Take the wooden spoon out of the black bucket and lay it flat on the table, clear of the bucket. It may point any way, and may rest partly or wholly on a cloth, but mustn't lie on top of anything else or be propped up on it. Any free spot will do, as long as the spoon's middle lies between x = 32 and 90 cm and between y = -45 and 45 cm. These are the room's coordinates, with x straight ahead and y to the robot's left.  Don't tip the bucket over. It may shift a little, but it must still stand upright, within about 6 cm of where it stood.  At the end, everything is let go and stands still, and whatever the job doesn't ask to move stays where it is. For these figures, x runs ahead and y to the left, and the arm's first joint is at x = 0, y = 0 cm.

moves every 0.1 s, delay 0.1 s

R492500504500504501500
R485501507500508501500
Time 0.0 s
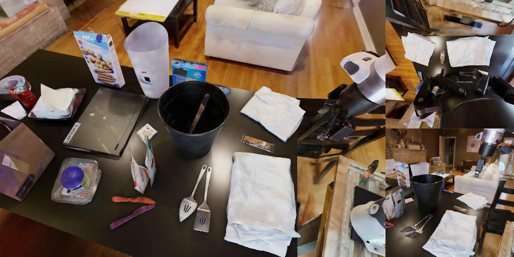C554 R600624342486598516469511406089e711554269

R471501514501516502500
R460500519501521502500
R465499518501517502500
R461499520500519502494
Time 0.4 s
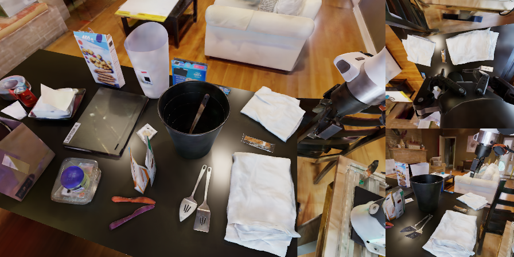C554 R593625345487597520455512412089e705550271

R457499522500521503494
R465498517500518502495
R461499518500519502500
R457499520500521503500
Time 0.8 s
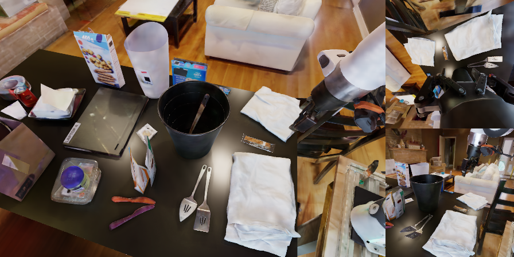C554 R584626350489597523440512421083e693544274

R464498517500517503500
R461499519500519503494
R458499521500521503494
R465498518501517503500
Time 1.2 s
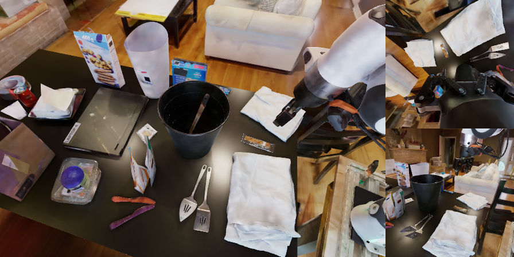C554 R574626353491597524426510434077e683541278

R461499521501518502500
R458499524502521502500
R466498521502517502500
R462499522502518502495
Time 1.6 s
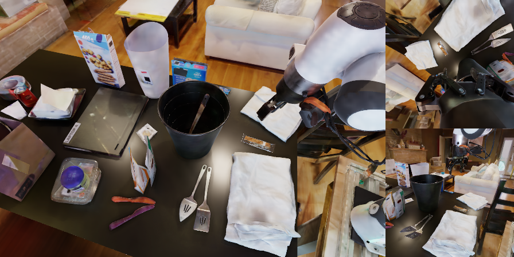C554 R565626358493596526415508448077e672539283

R459499523502521502495
R467498520502517502500
R463499521502518502500
R461500523501521501500
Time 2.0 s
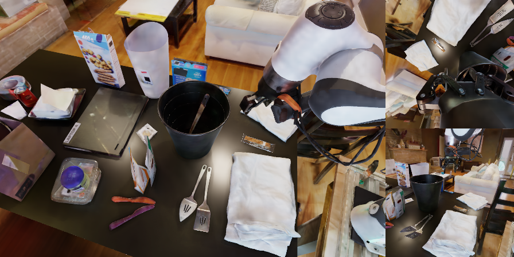C554 R555627362495596529407506463072e663538290

R469498519501517501500
R465499520501519500494
R463500522501521501494
R471499518501518500495
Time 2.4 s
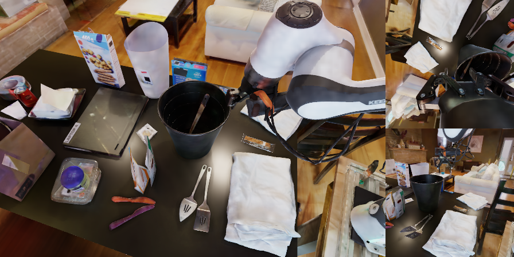C554 R546627367498595531402504480066e654540297

R466501520500519501500
R463502522501522501500
R470500518501517500500
R466502519501519500494
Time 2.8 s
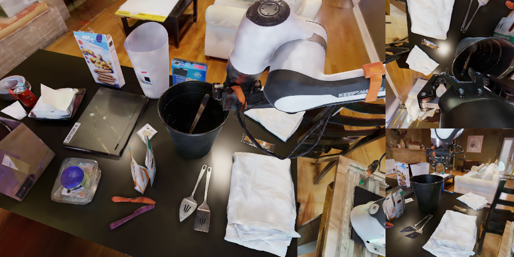C554 R537628372501595531400502498066e645543305

R462503520501521501494
R470501516501517501494
R466504519501519501500
R464506522501522501500
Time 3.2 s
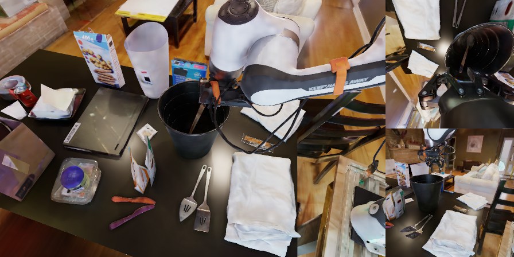C554 R528630376504595531401499515060e636548312

R462508525501524501500
R462509525501523501500
R466510523501520501500
R476506517501514500500
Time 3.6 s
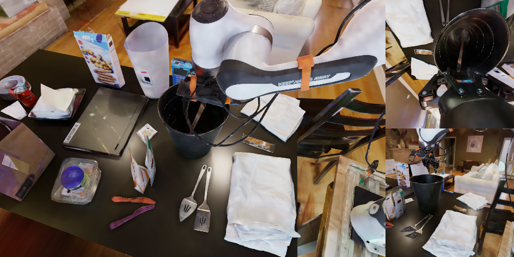C554 R519633382508595530407497536060e626555318

R481504515502512500493
R485502513502511499493
R487501512502510499494
R489501510502509499500
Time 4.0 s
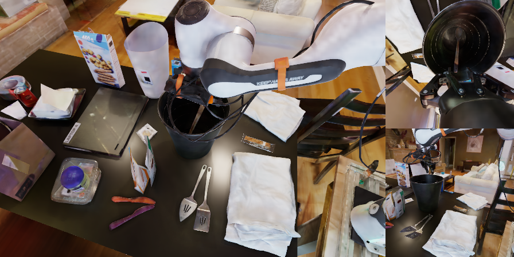C554 R514636385510595529410496544052e620561322

R490502510502508499500
R491501509502508499500
R492501509502507499500
R492501509502507499500
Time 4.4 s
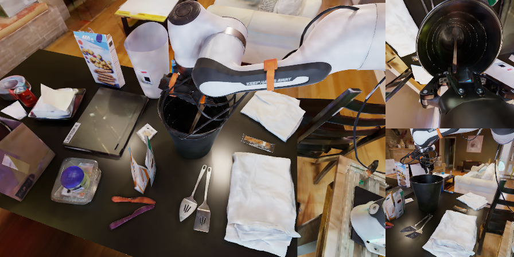C554 R512637387511595528413496550052e616566323

R494500508502506499500
R496499506502505499500
R498497504502504499500
R500496503502503499500
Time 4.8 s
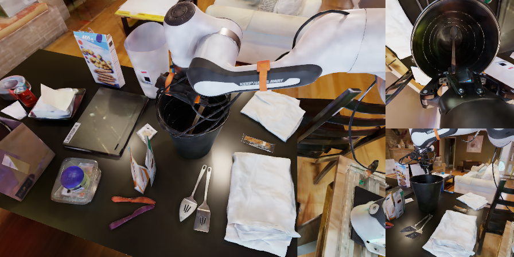C554 R510638388512595528415495552052e614568324

R501496503502502498500
R502496503502502498500
R501497502
hold
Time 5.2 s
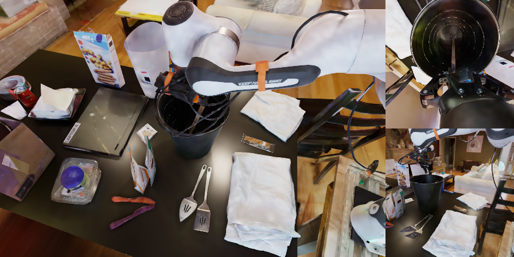C554 R510637389513595529416495554052e613569324

hold
hold
hold
hold
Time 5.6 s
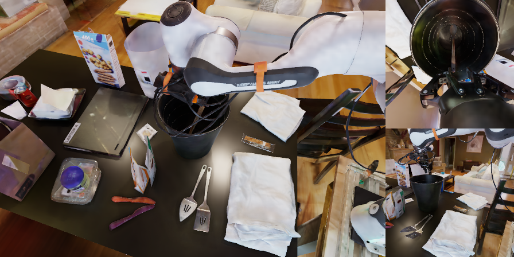C554 R510637389514595530416495554052e612570324

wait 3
R502511502
R504523505
R506537508500501500500
R507547511
R507548512
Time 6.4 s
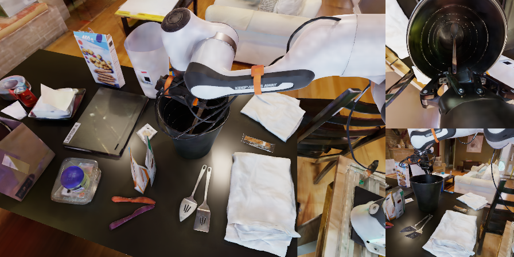C554 R511643390516594529417497555052e612570324

R507548513
R508547512
R506536509500500503500
R506534508500500503500
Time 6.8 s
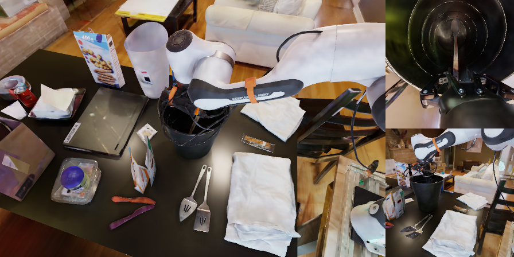C554 R513657394517594529417498556052e611573327

R505533508500500503500
R505533509500499503500
R505534509
R504531508
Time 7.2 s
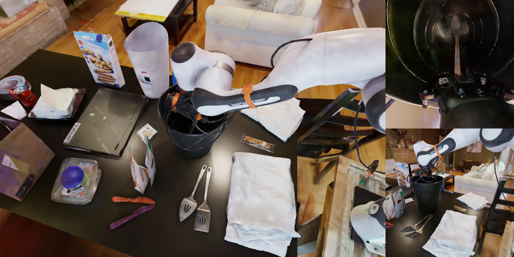C554 R515667397516594529417498556052e611575329

R503527507
R502522505
R502519504
R501515504
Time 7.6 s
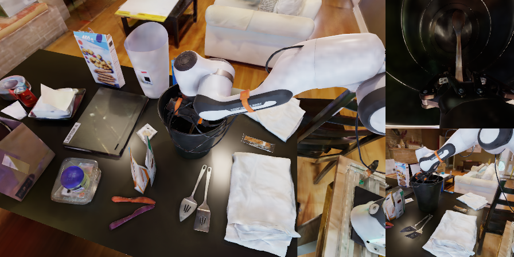C554 R516675399517594529417498556052e610577330

R501513503
R500507502500500503460
R499502500500500503460
R499499499500500503460
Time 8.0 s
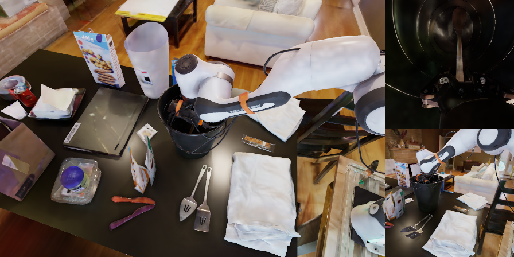C554 R517677400517594529417498556040e610578331

R499497498500500503461
R499497498500499503471
R499497498500499503480
R499497498500499503481
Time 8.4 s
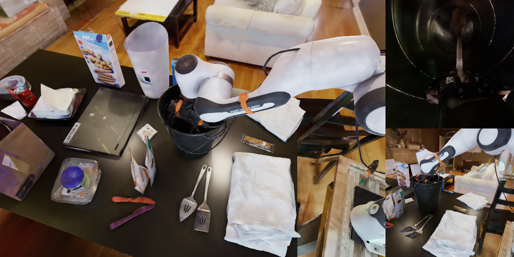C554 R517677400517594529417498556020e610578330

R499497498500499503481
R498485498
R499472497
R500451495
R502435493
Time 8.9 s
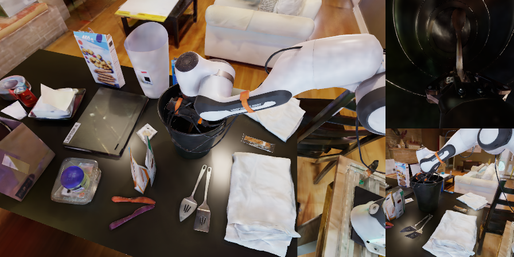C554 R515671401514594530417494556020e611575329

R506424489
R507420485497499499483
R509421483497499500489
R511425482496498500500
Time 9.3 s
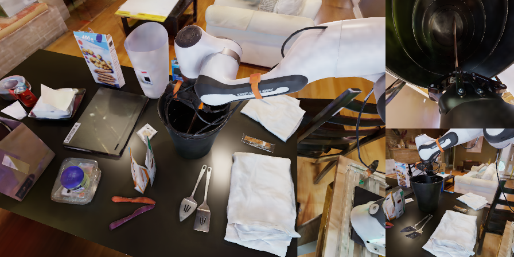C554 R516648400513594533418491557001e615568326

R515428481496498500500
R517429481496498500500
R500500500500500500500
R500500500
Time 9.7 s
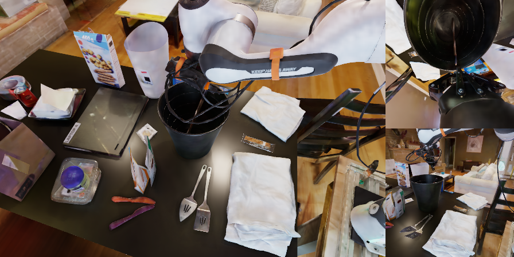C554 R518626398510593535418488557001e619562322

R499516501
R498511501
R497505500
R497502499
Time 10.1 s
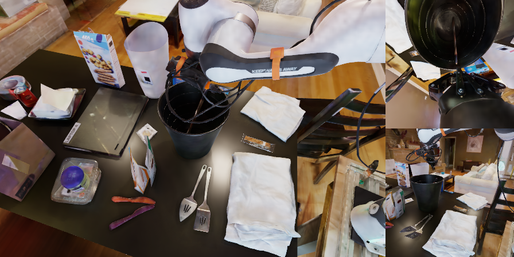C554 R519630398512593534418490557001e619562322

R497502499
R493514499498501500540
R490525499497502499540
R486538498496503499540
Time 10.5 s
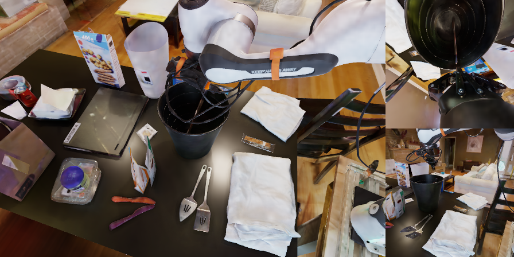C554 R519631398513593534418490557008e618563322

R483547498494504498534
R481549499494504498524
R482550501494504498515
R485549501494505498506
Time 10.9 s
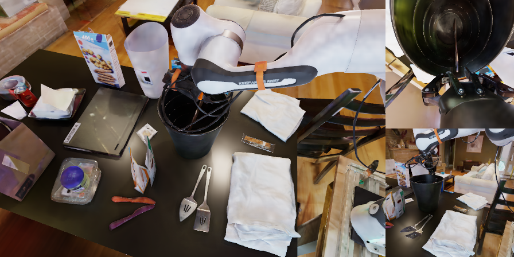C554 R515645398516594531419495559047e613570325

R488545501494505498500
R491532500495504499500
R495526501496503499500
R498521501497503500500
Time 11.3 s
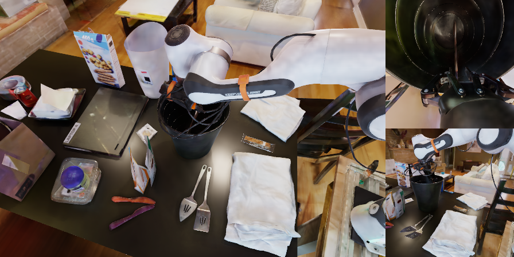C554 R513657399519594528421498561047e608578327

R500519501497503500500
R499518501497502500500
R498517501497502501500
R497516501497502501500
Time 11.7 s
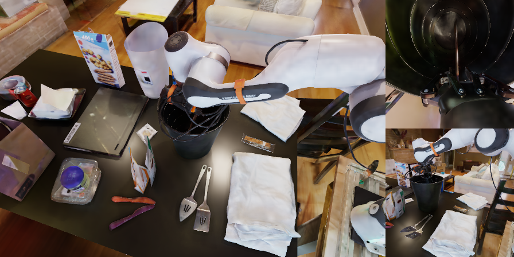C554 R514661400520594527421500562047e607580328

R497515501498502502500
R497514501498502502500
R497513501498502502500
R498512500498502501500
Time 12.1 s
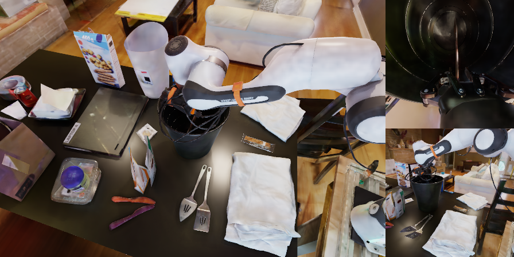C554 R514665400520594527422499562047e606581329

R498510499497501501500
R498507499498501501500
R497505499498501502500
R497504499498501502500
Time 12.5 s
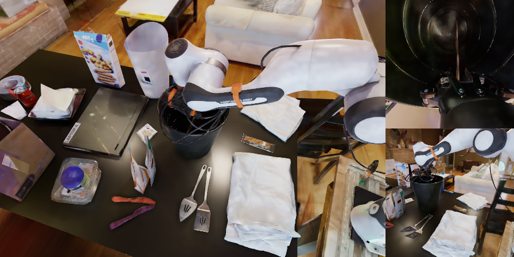C554 R514666401521594526422500562047e606582329

R497504499498501502500
R498504499498501501500
R499504499
R499503500
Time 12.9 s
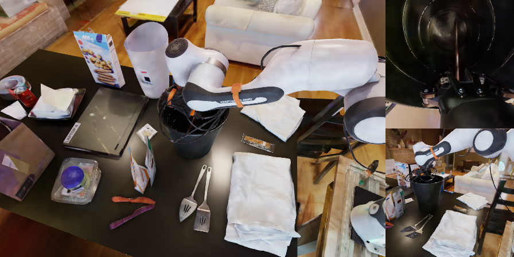C554 R514667400520595525422500563047e606582329

R498502500
hold
hold
hold
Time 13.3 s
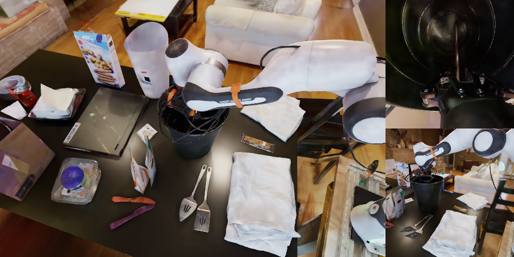C554 R513667400520595525422500563047e606583329

hold
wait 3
R503503500
R504506501
R506510503
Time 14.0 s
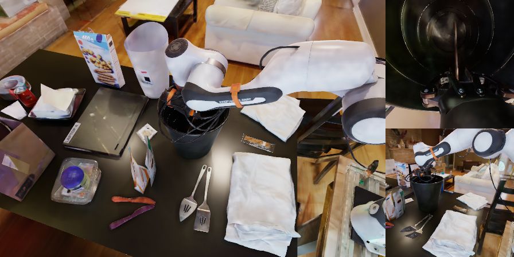C554 R513667400520595525422500563047e605583329

R507513504
R508514505
R508513505
R507510503
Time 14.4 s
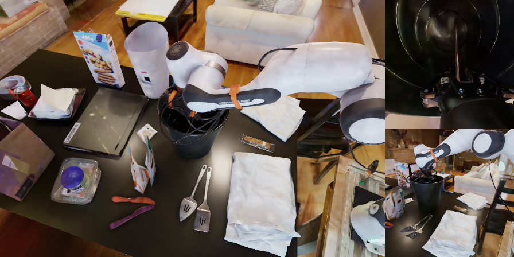C554 R514671402520595524423500563047e605584330

R507508502
R505505501
R505503500
R504501500500500500460
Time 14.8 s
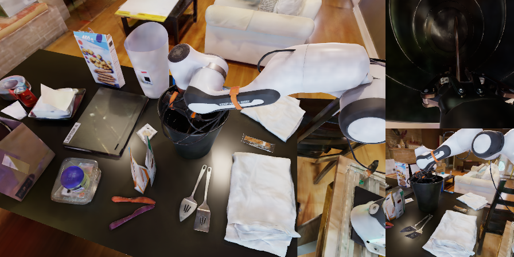C554 R515673402520595524423500563047e605584330

R504501499500500500460
R504501499500500500460
R504501499500500500467
R504501500500500500477
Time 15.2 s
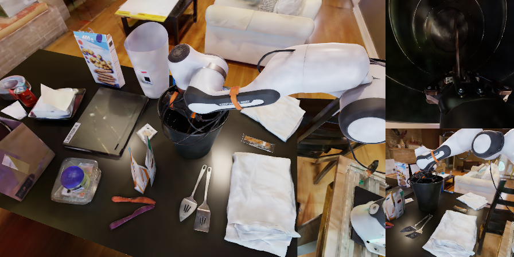C554 R515673402520595524423500563014e606584330

R504500499500500500487
R503499499500500500492
R504499499500500500492
R504499499500500500493
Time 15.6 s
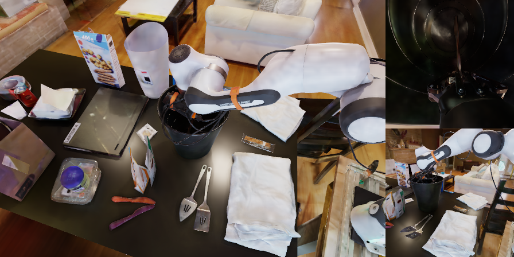C554 R515673402520595524422500563009e606584330

R503499500
R503498500
R502498500
hold
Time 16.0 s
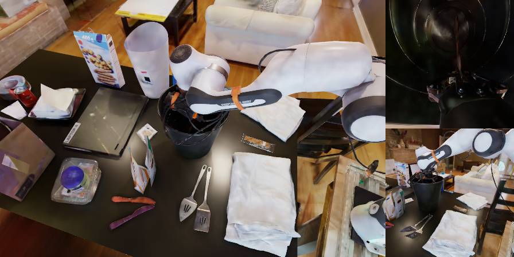C554 R516673402520595524422500563009e606583330

hold
hold
R498499500
R498499500
R498499500
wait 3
R498487499
R498474499
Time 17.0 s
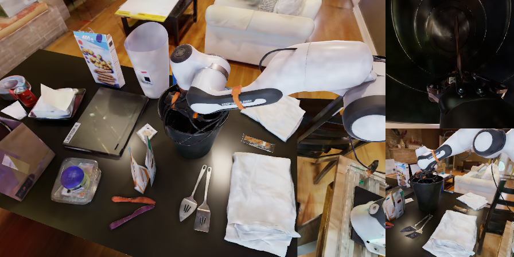C554 R516673402520595524422500563009e607582330

R498453497
R500436495
R502425492
R504422490500498499493
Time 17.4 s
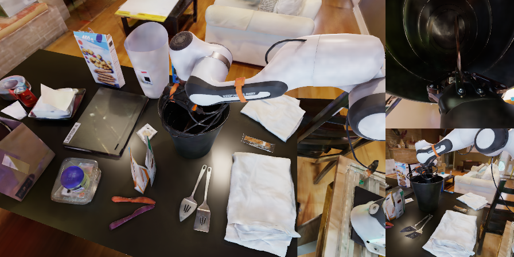C554 R515657402519595525424498565009e608578328

R508423489500498500493
R512426489501498501493
R518429488501498501493
R522430486502498502493
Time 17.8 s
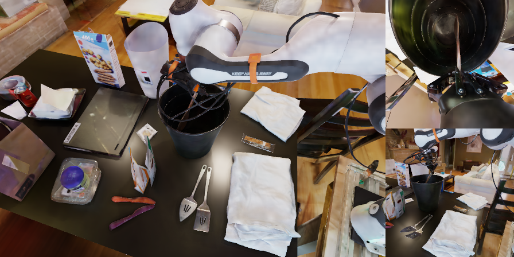C554 R516636400516595527424494565009e612571325

R526432484502497502493
R530433481503497502493
R533434480503498502493
R534435479503498502493
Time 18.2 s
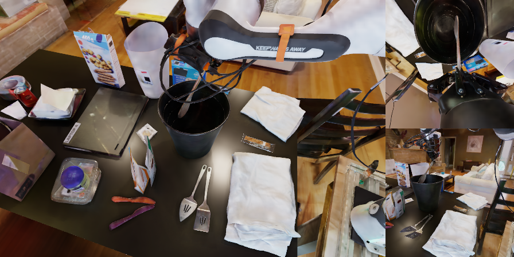C554 R521611397509595531425486564009e621560320

R527457484
R519479488
R512498493499498498493
R506508497499498497493
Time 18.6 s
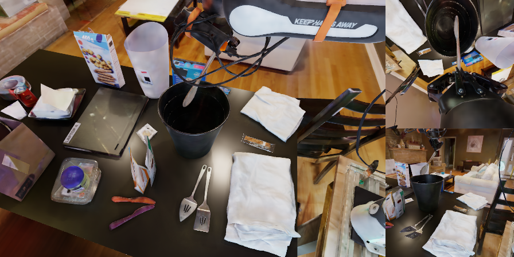C554 R527598393506594533425482564008e628553315

R503510499499497497493
R502507499499497498493
R500503499
hold
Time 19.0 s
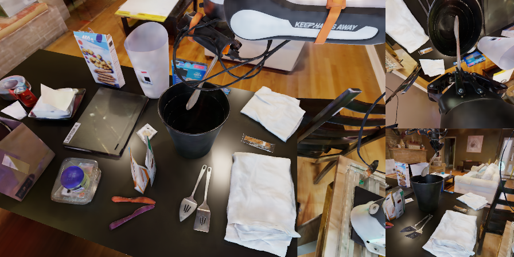C554 R529600393508594532424485563008e628552315

R498498500
R498498500
R499498501
R499498501
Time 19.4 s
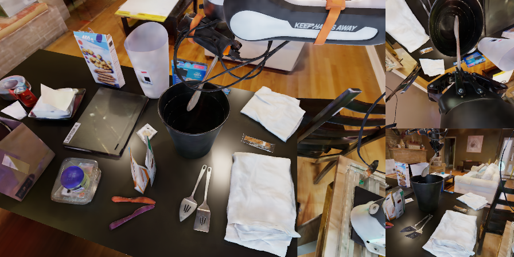C554 R528600392508594532423485562008e628552315

R499498501
hold
hold
hold
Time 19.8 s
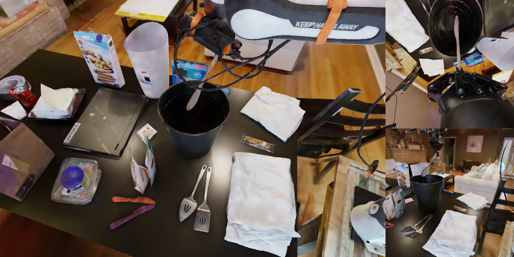C554 R528600393508594532423485562008e629552315

hold
R508505492498499502493
R517509484496498504493
R529513476493497506493
R539515470492496507493
R546516467491496507493
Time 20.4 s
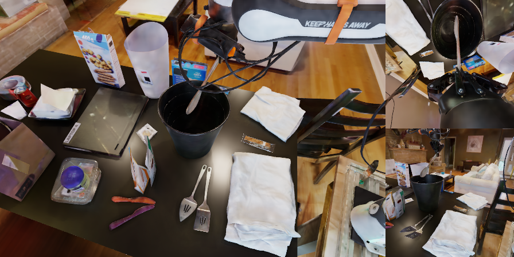C554 R531603388501596527423484561008e635548312

R539513473494497505493
R539515471494497505493
R538518469494496506493
R539522466492495507493
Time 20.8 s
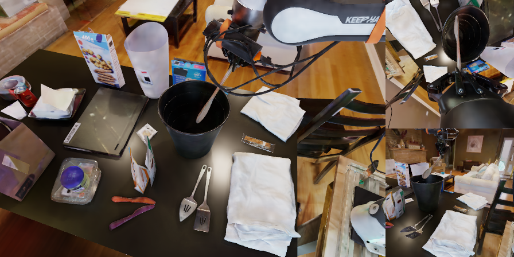C554 R540606381494598519422484560008e648542305

R533517473494496506493
R534517473494496506493
R534518471494496507493
R536521468493496507493
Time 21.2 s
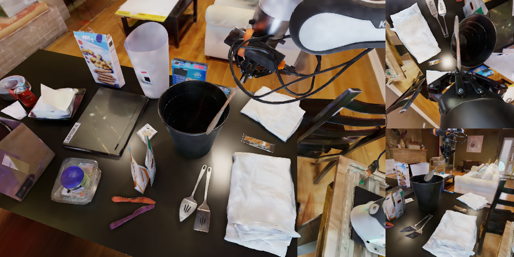C554 R548610375488599512421483559008e657539300

R530517474495497505493
R531518474495496506493
R531519472495496507493
R534523469493495508493
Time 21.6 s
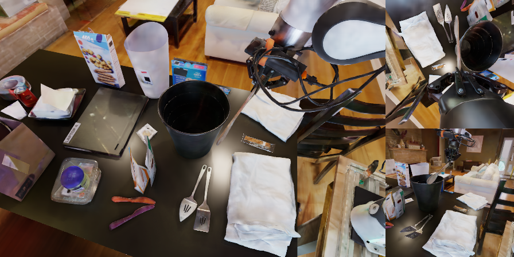C554 R557616367480598503420482557008e667538294

R527518475495496505493
R528519475495496505493
R526521473495496506493
R528525470494495507493
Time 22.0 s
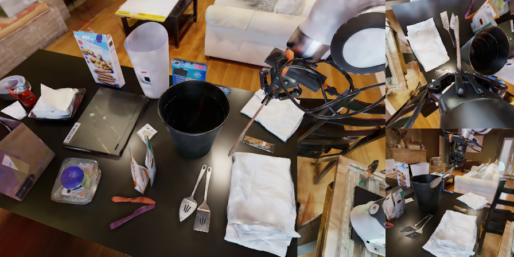C554 R565622360474596496419481556008e676538289

R523520475496496506493
R523522475496496506493
R522524474495496506493
R524529472494496507493
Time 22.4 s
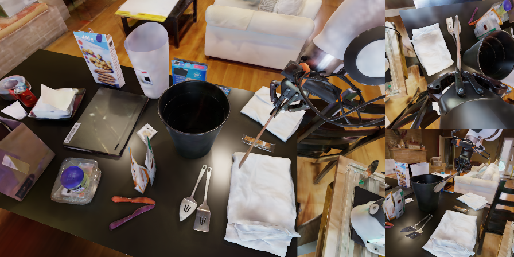C554 R571628355469594490419479555008e682539286

R519523478496497505493
R518526480496497505493
R517529480496496505493
R517534478495496506493
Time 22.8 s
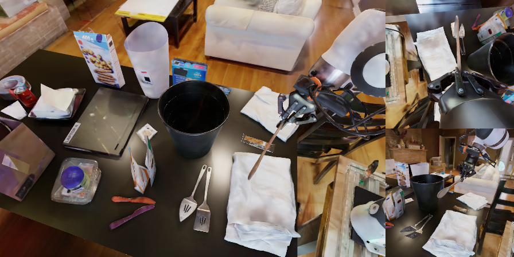C554 R578638349463591482419478554008e688541285

R513526483497497504493
R511529486497497504493
R508532488498497504493
R507539488497497504493
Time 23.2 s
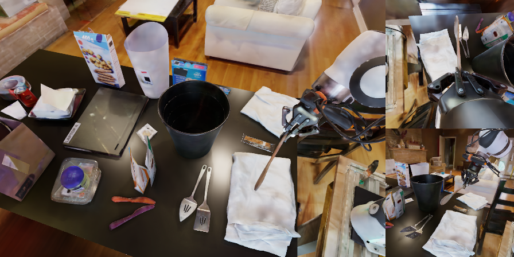C554 R582646345460589478418477553008e690541286

R505532491498497502493
R502536495499498501493
R498539499499498501493
R497545500
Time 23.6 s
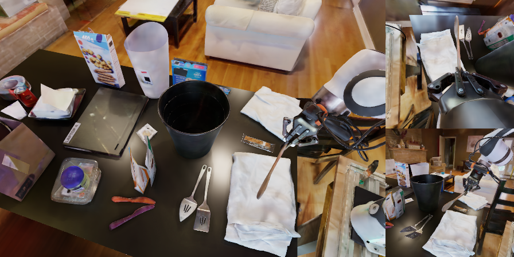C554 R584658342456586474419474553008e688541290

R497537501
R497540502499497499493
R496542503499497499493
R496546504499497500493
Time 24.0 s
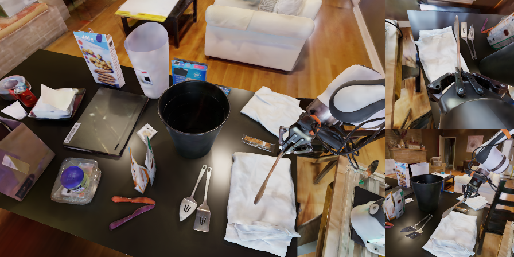C554 R585669341454585472419474553008e680539296

R496551505500497499493
R495553505500497499493
R494546507500497498493
R493545508500496498493
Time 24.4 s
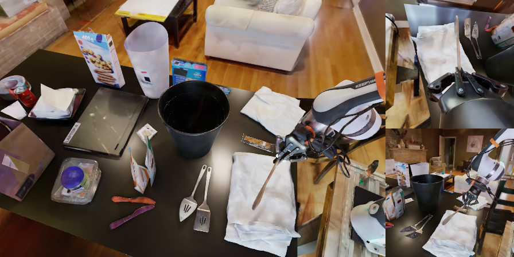C554 R586682340453583470420473553008e667539303

R492545509500496498493
R491543507500496499493
R490542504499496499493
R489537503499497500493
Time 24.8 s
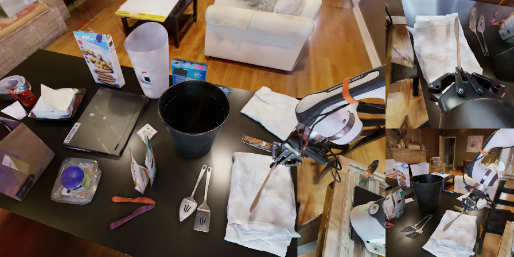C554 R587694342454584472419474553008e651541307

R488533501499497500493
R488527500499497500493
R487523498498496500493
R487518497498496500493
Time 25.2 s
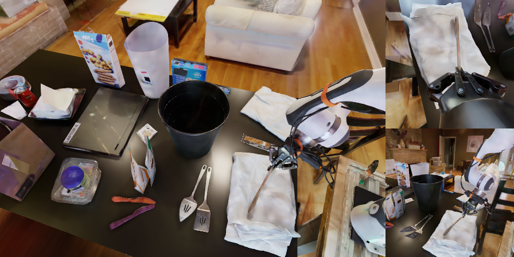C554 R587702343455585472419474553008e641545310

R488516496498497501493
R489511496498497501493
R489508495498497501493
R489504495498497501535
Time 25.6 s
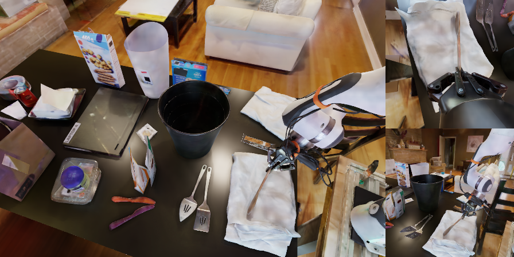C554 R586704343455585472419474552008e637547310

R490502495498497501535
R490500495498497501533
R490499495498497501523
R491487496498497501524
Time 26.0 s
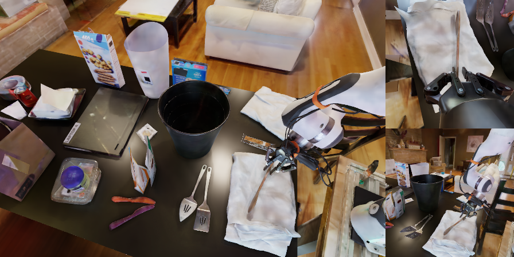C554 R586705343455585472419474552033e637547310

R492474497498497501515
R494452498498498501529
R497432499498499501523
R500418499498500501534
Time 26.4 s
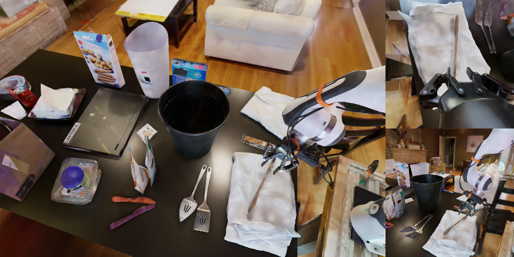C554 R585698345457585470417475550065e646544309

R502410497498501502525
R503430495499501503516
R504454493499501503507
R505478490
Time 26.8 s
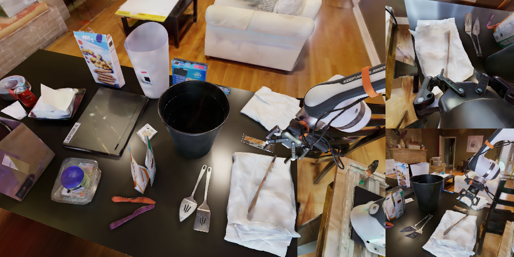C554 R585677346453583471418472551089e666539304

R505493490
R504499493499499497500
R502500496499499496500
R500498497499499497500
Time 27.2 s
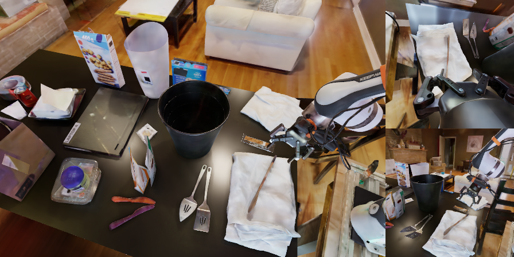C554 R586676344454583470418473551089e673539302

R499497498
R498497499
R498497500
R499497500
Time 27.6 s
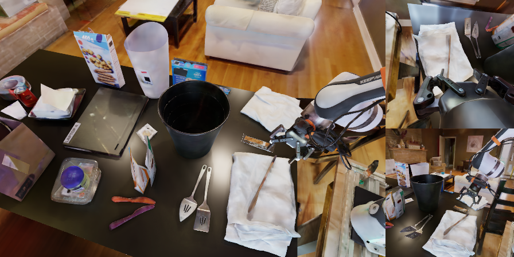C554 R586676344455584470418475551089e673539301

R499498500
hold
hold
hold
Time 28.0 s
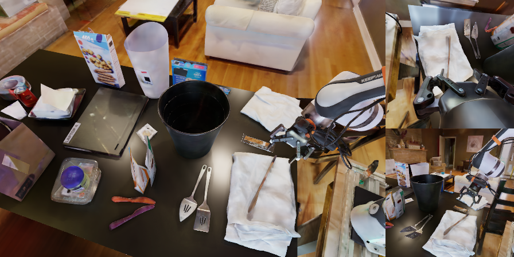C554 R586675344455584469418475551089e673539301

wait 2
R494504489500501498500
R489507477499501495500
R484510465499501493500
R482514458499502491500
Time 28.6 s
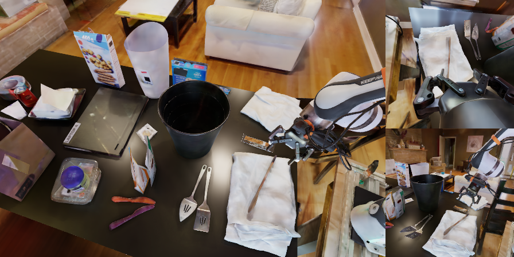C554 R584675340457584468417477551089e672539301

R482517456500502491500
R487517469501503493500
R487518470501503493500
R486518470501504492500
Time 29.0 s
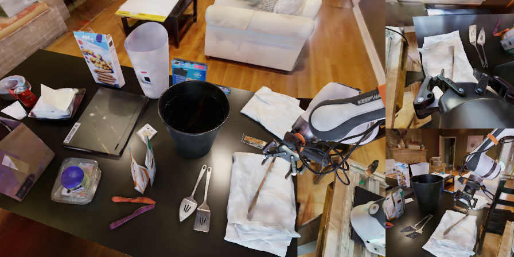C554 R578677326465587465415486551089e669538299

R484519465501504491500
R486517473501504494500
R484519472501504494500
R483522472501504493500
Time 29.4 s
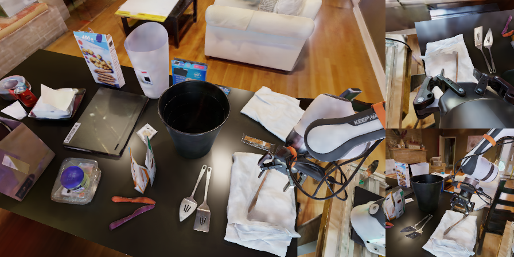C554 R575680316471589464415493552089e664538298

R483522474501504493500
R482530476501503494500
R483538478501503495500
R487544486502503496500
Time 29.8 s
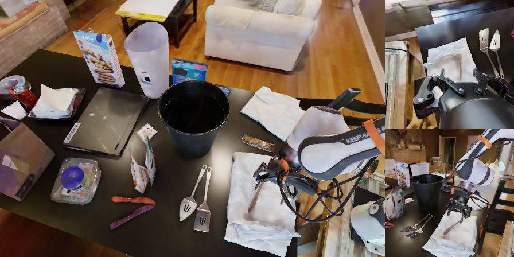C554 R571685306475590463416499554089e656539297

R490547493503502497500
R494544501503501498500
R496540505504500499500
R496533508504500500500
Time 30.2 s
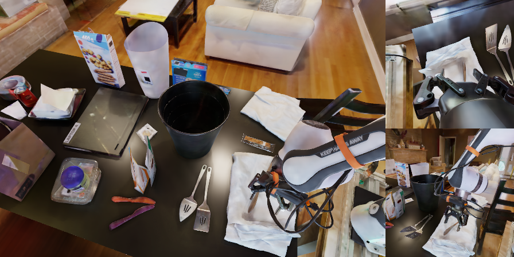C554 R569695303478590463417503556089e645542297

R497528507504499501500
R499523506504499501500
R501519505504499501500
R506515502504499501500
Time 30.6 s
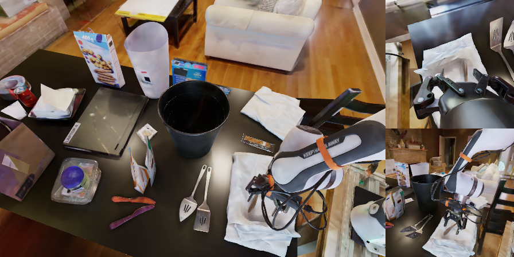C554 R569700303478590462417503556089e638544298

R509512500504500501500
R514510498504500501500
R519509496505499501500
R523508495505499500500
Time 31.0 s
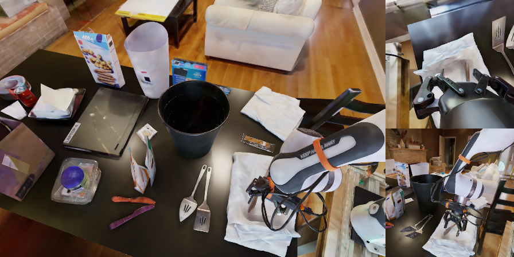C554 R570701301478590462417503556089e637544297

R525506494505499500500
R525504493505499501500
R525501492504499502500
R521500495504499502500
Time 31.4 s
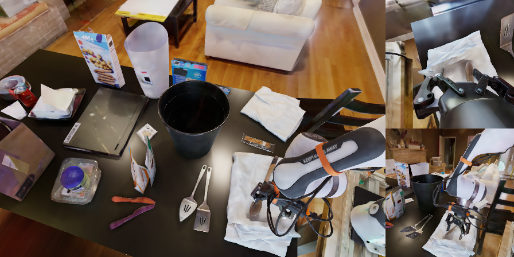C554 R575703298479590462417504556089e638544297

R518499498505500502500
R512487503505500502500
R509476505505499501500
R513458512504499501500
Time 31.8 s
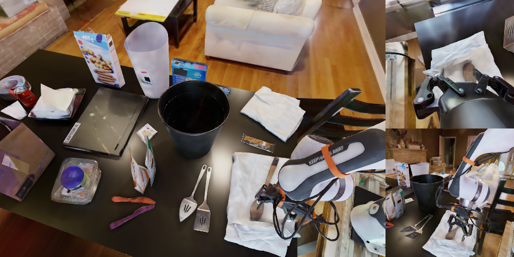C554 R577701297478590462417503555089e643542296

R517444519504500501500
R526438530503502502500
R534438536501503503500
R541441539499503503500
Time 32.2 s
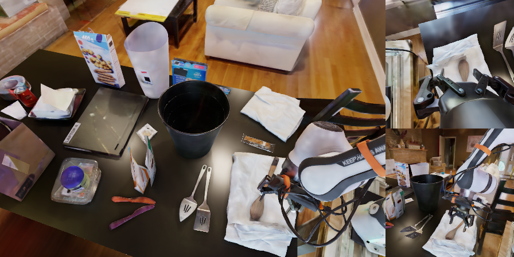C554 R579686305480592466416502554089e661539295

R543445540499502503500
R532462526499502503500
R520478511
R511492498
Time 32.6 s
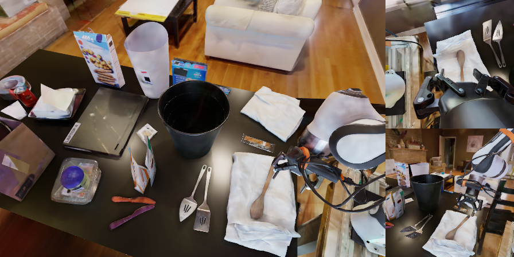C554 R588673316477591466417500556089e681539291

R507500493
R505503494
R502502496
R500500497
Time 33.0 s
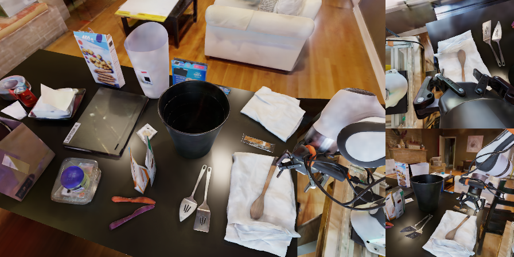C554 R590673315478591466417500556089e685540289

R499499499
R498498500
hold
hold
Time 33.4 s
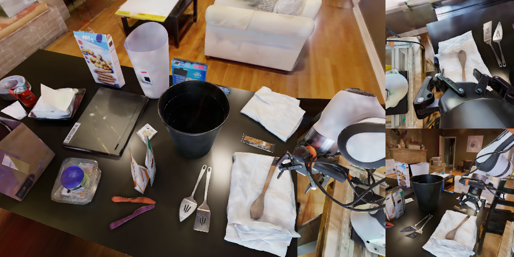C554 R590673314477591466417500555089e685540289

hold
hold
hold
hold
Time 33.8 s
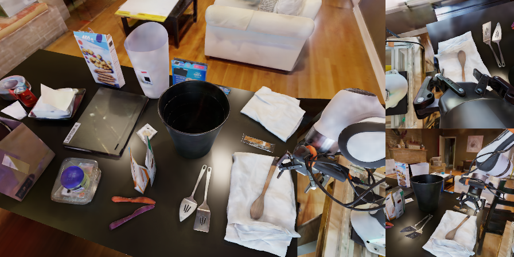C554 R590672314477591466417500555089e686540289

hold
hold
hold
hold
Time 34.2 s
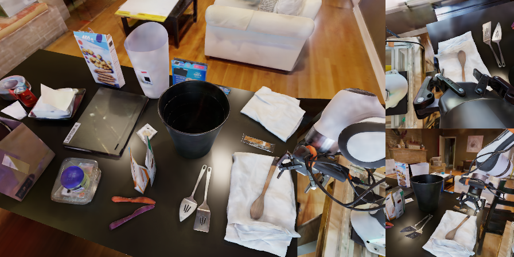C554 R590673314477591466417500556089e686540289

hold
hold
hold
hold
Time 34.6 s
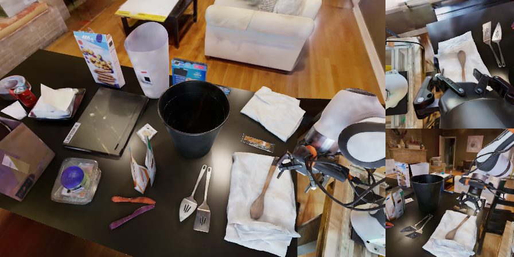C554 R590673314477591466417500556089e686540289

done
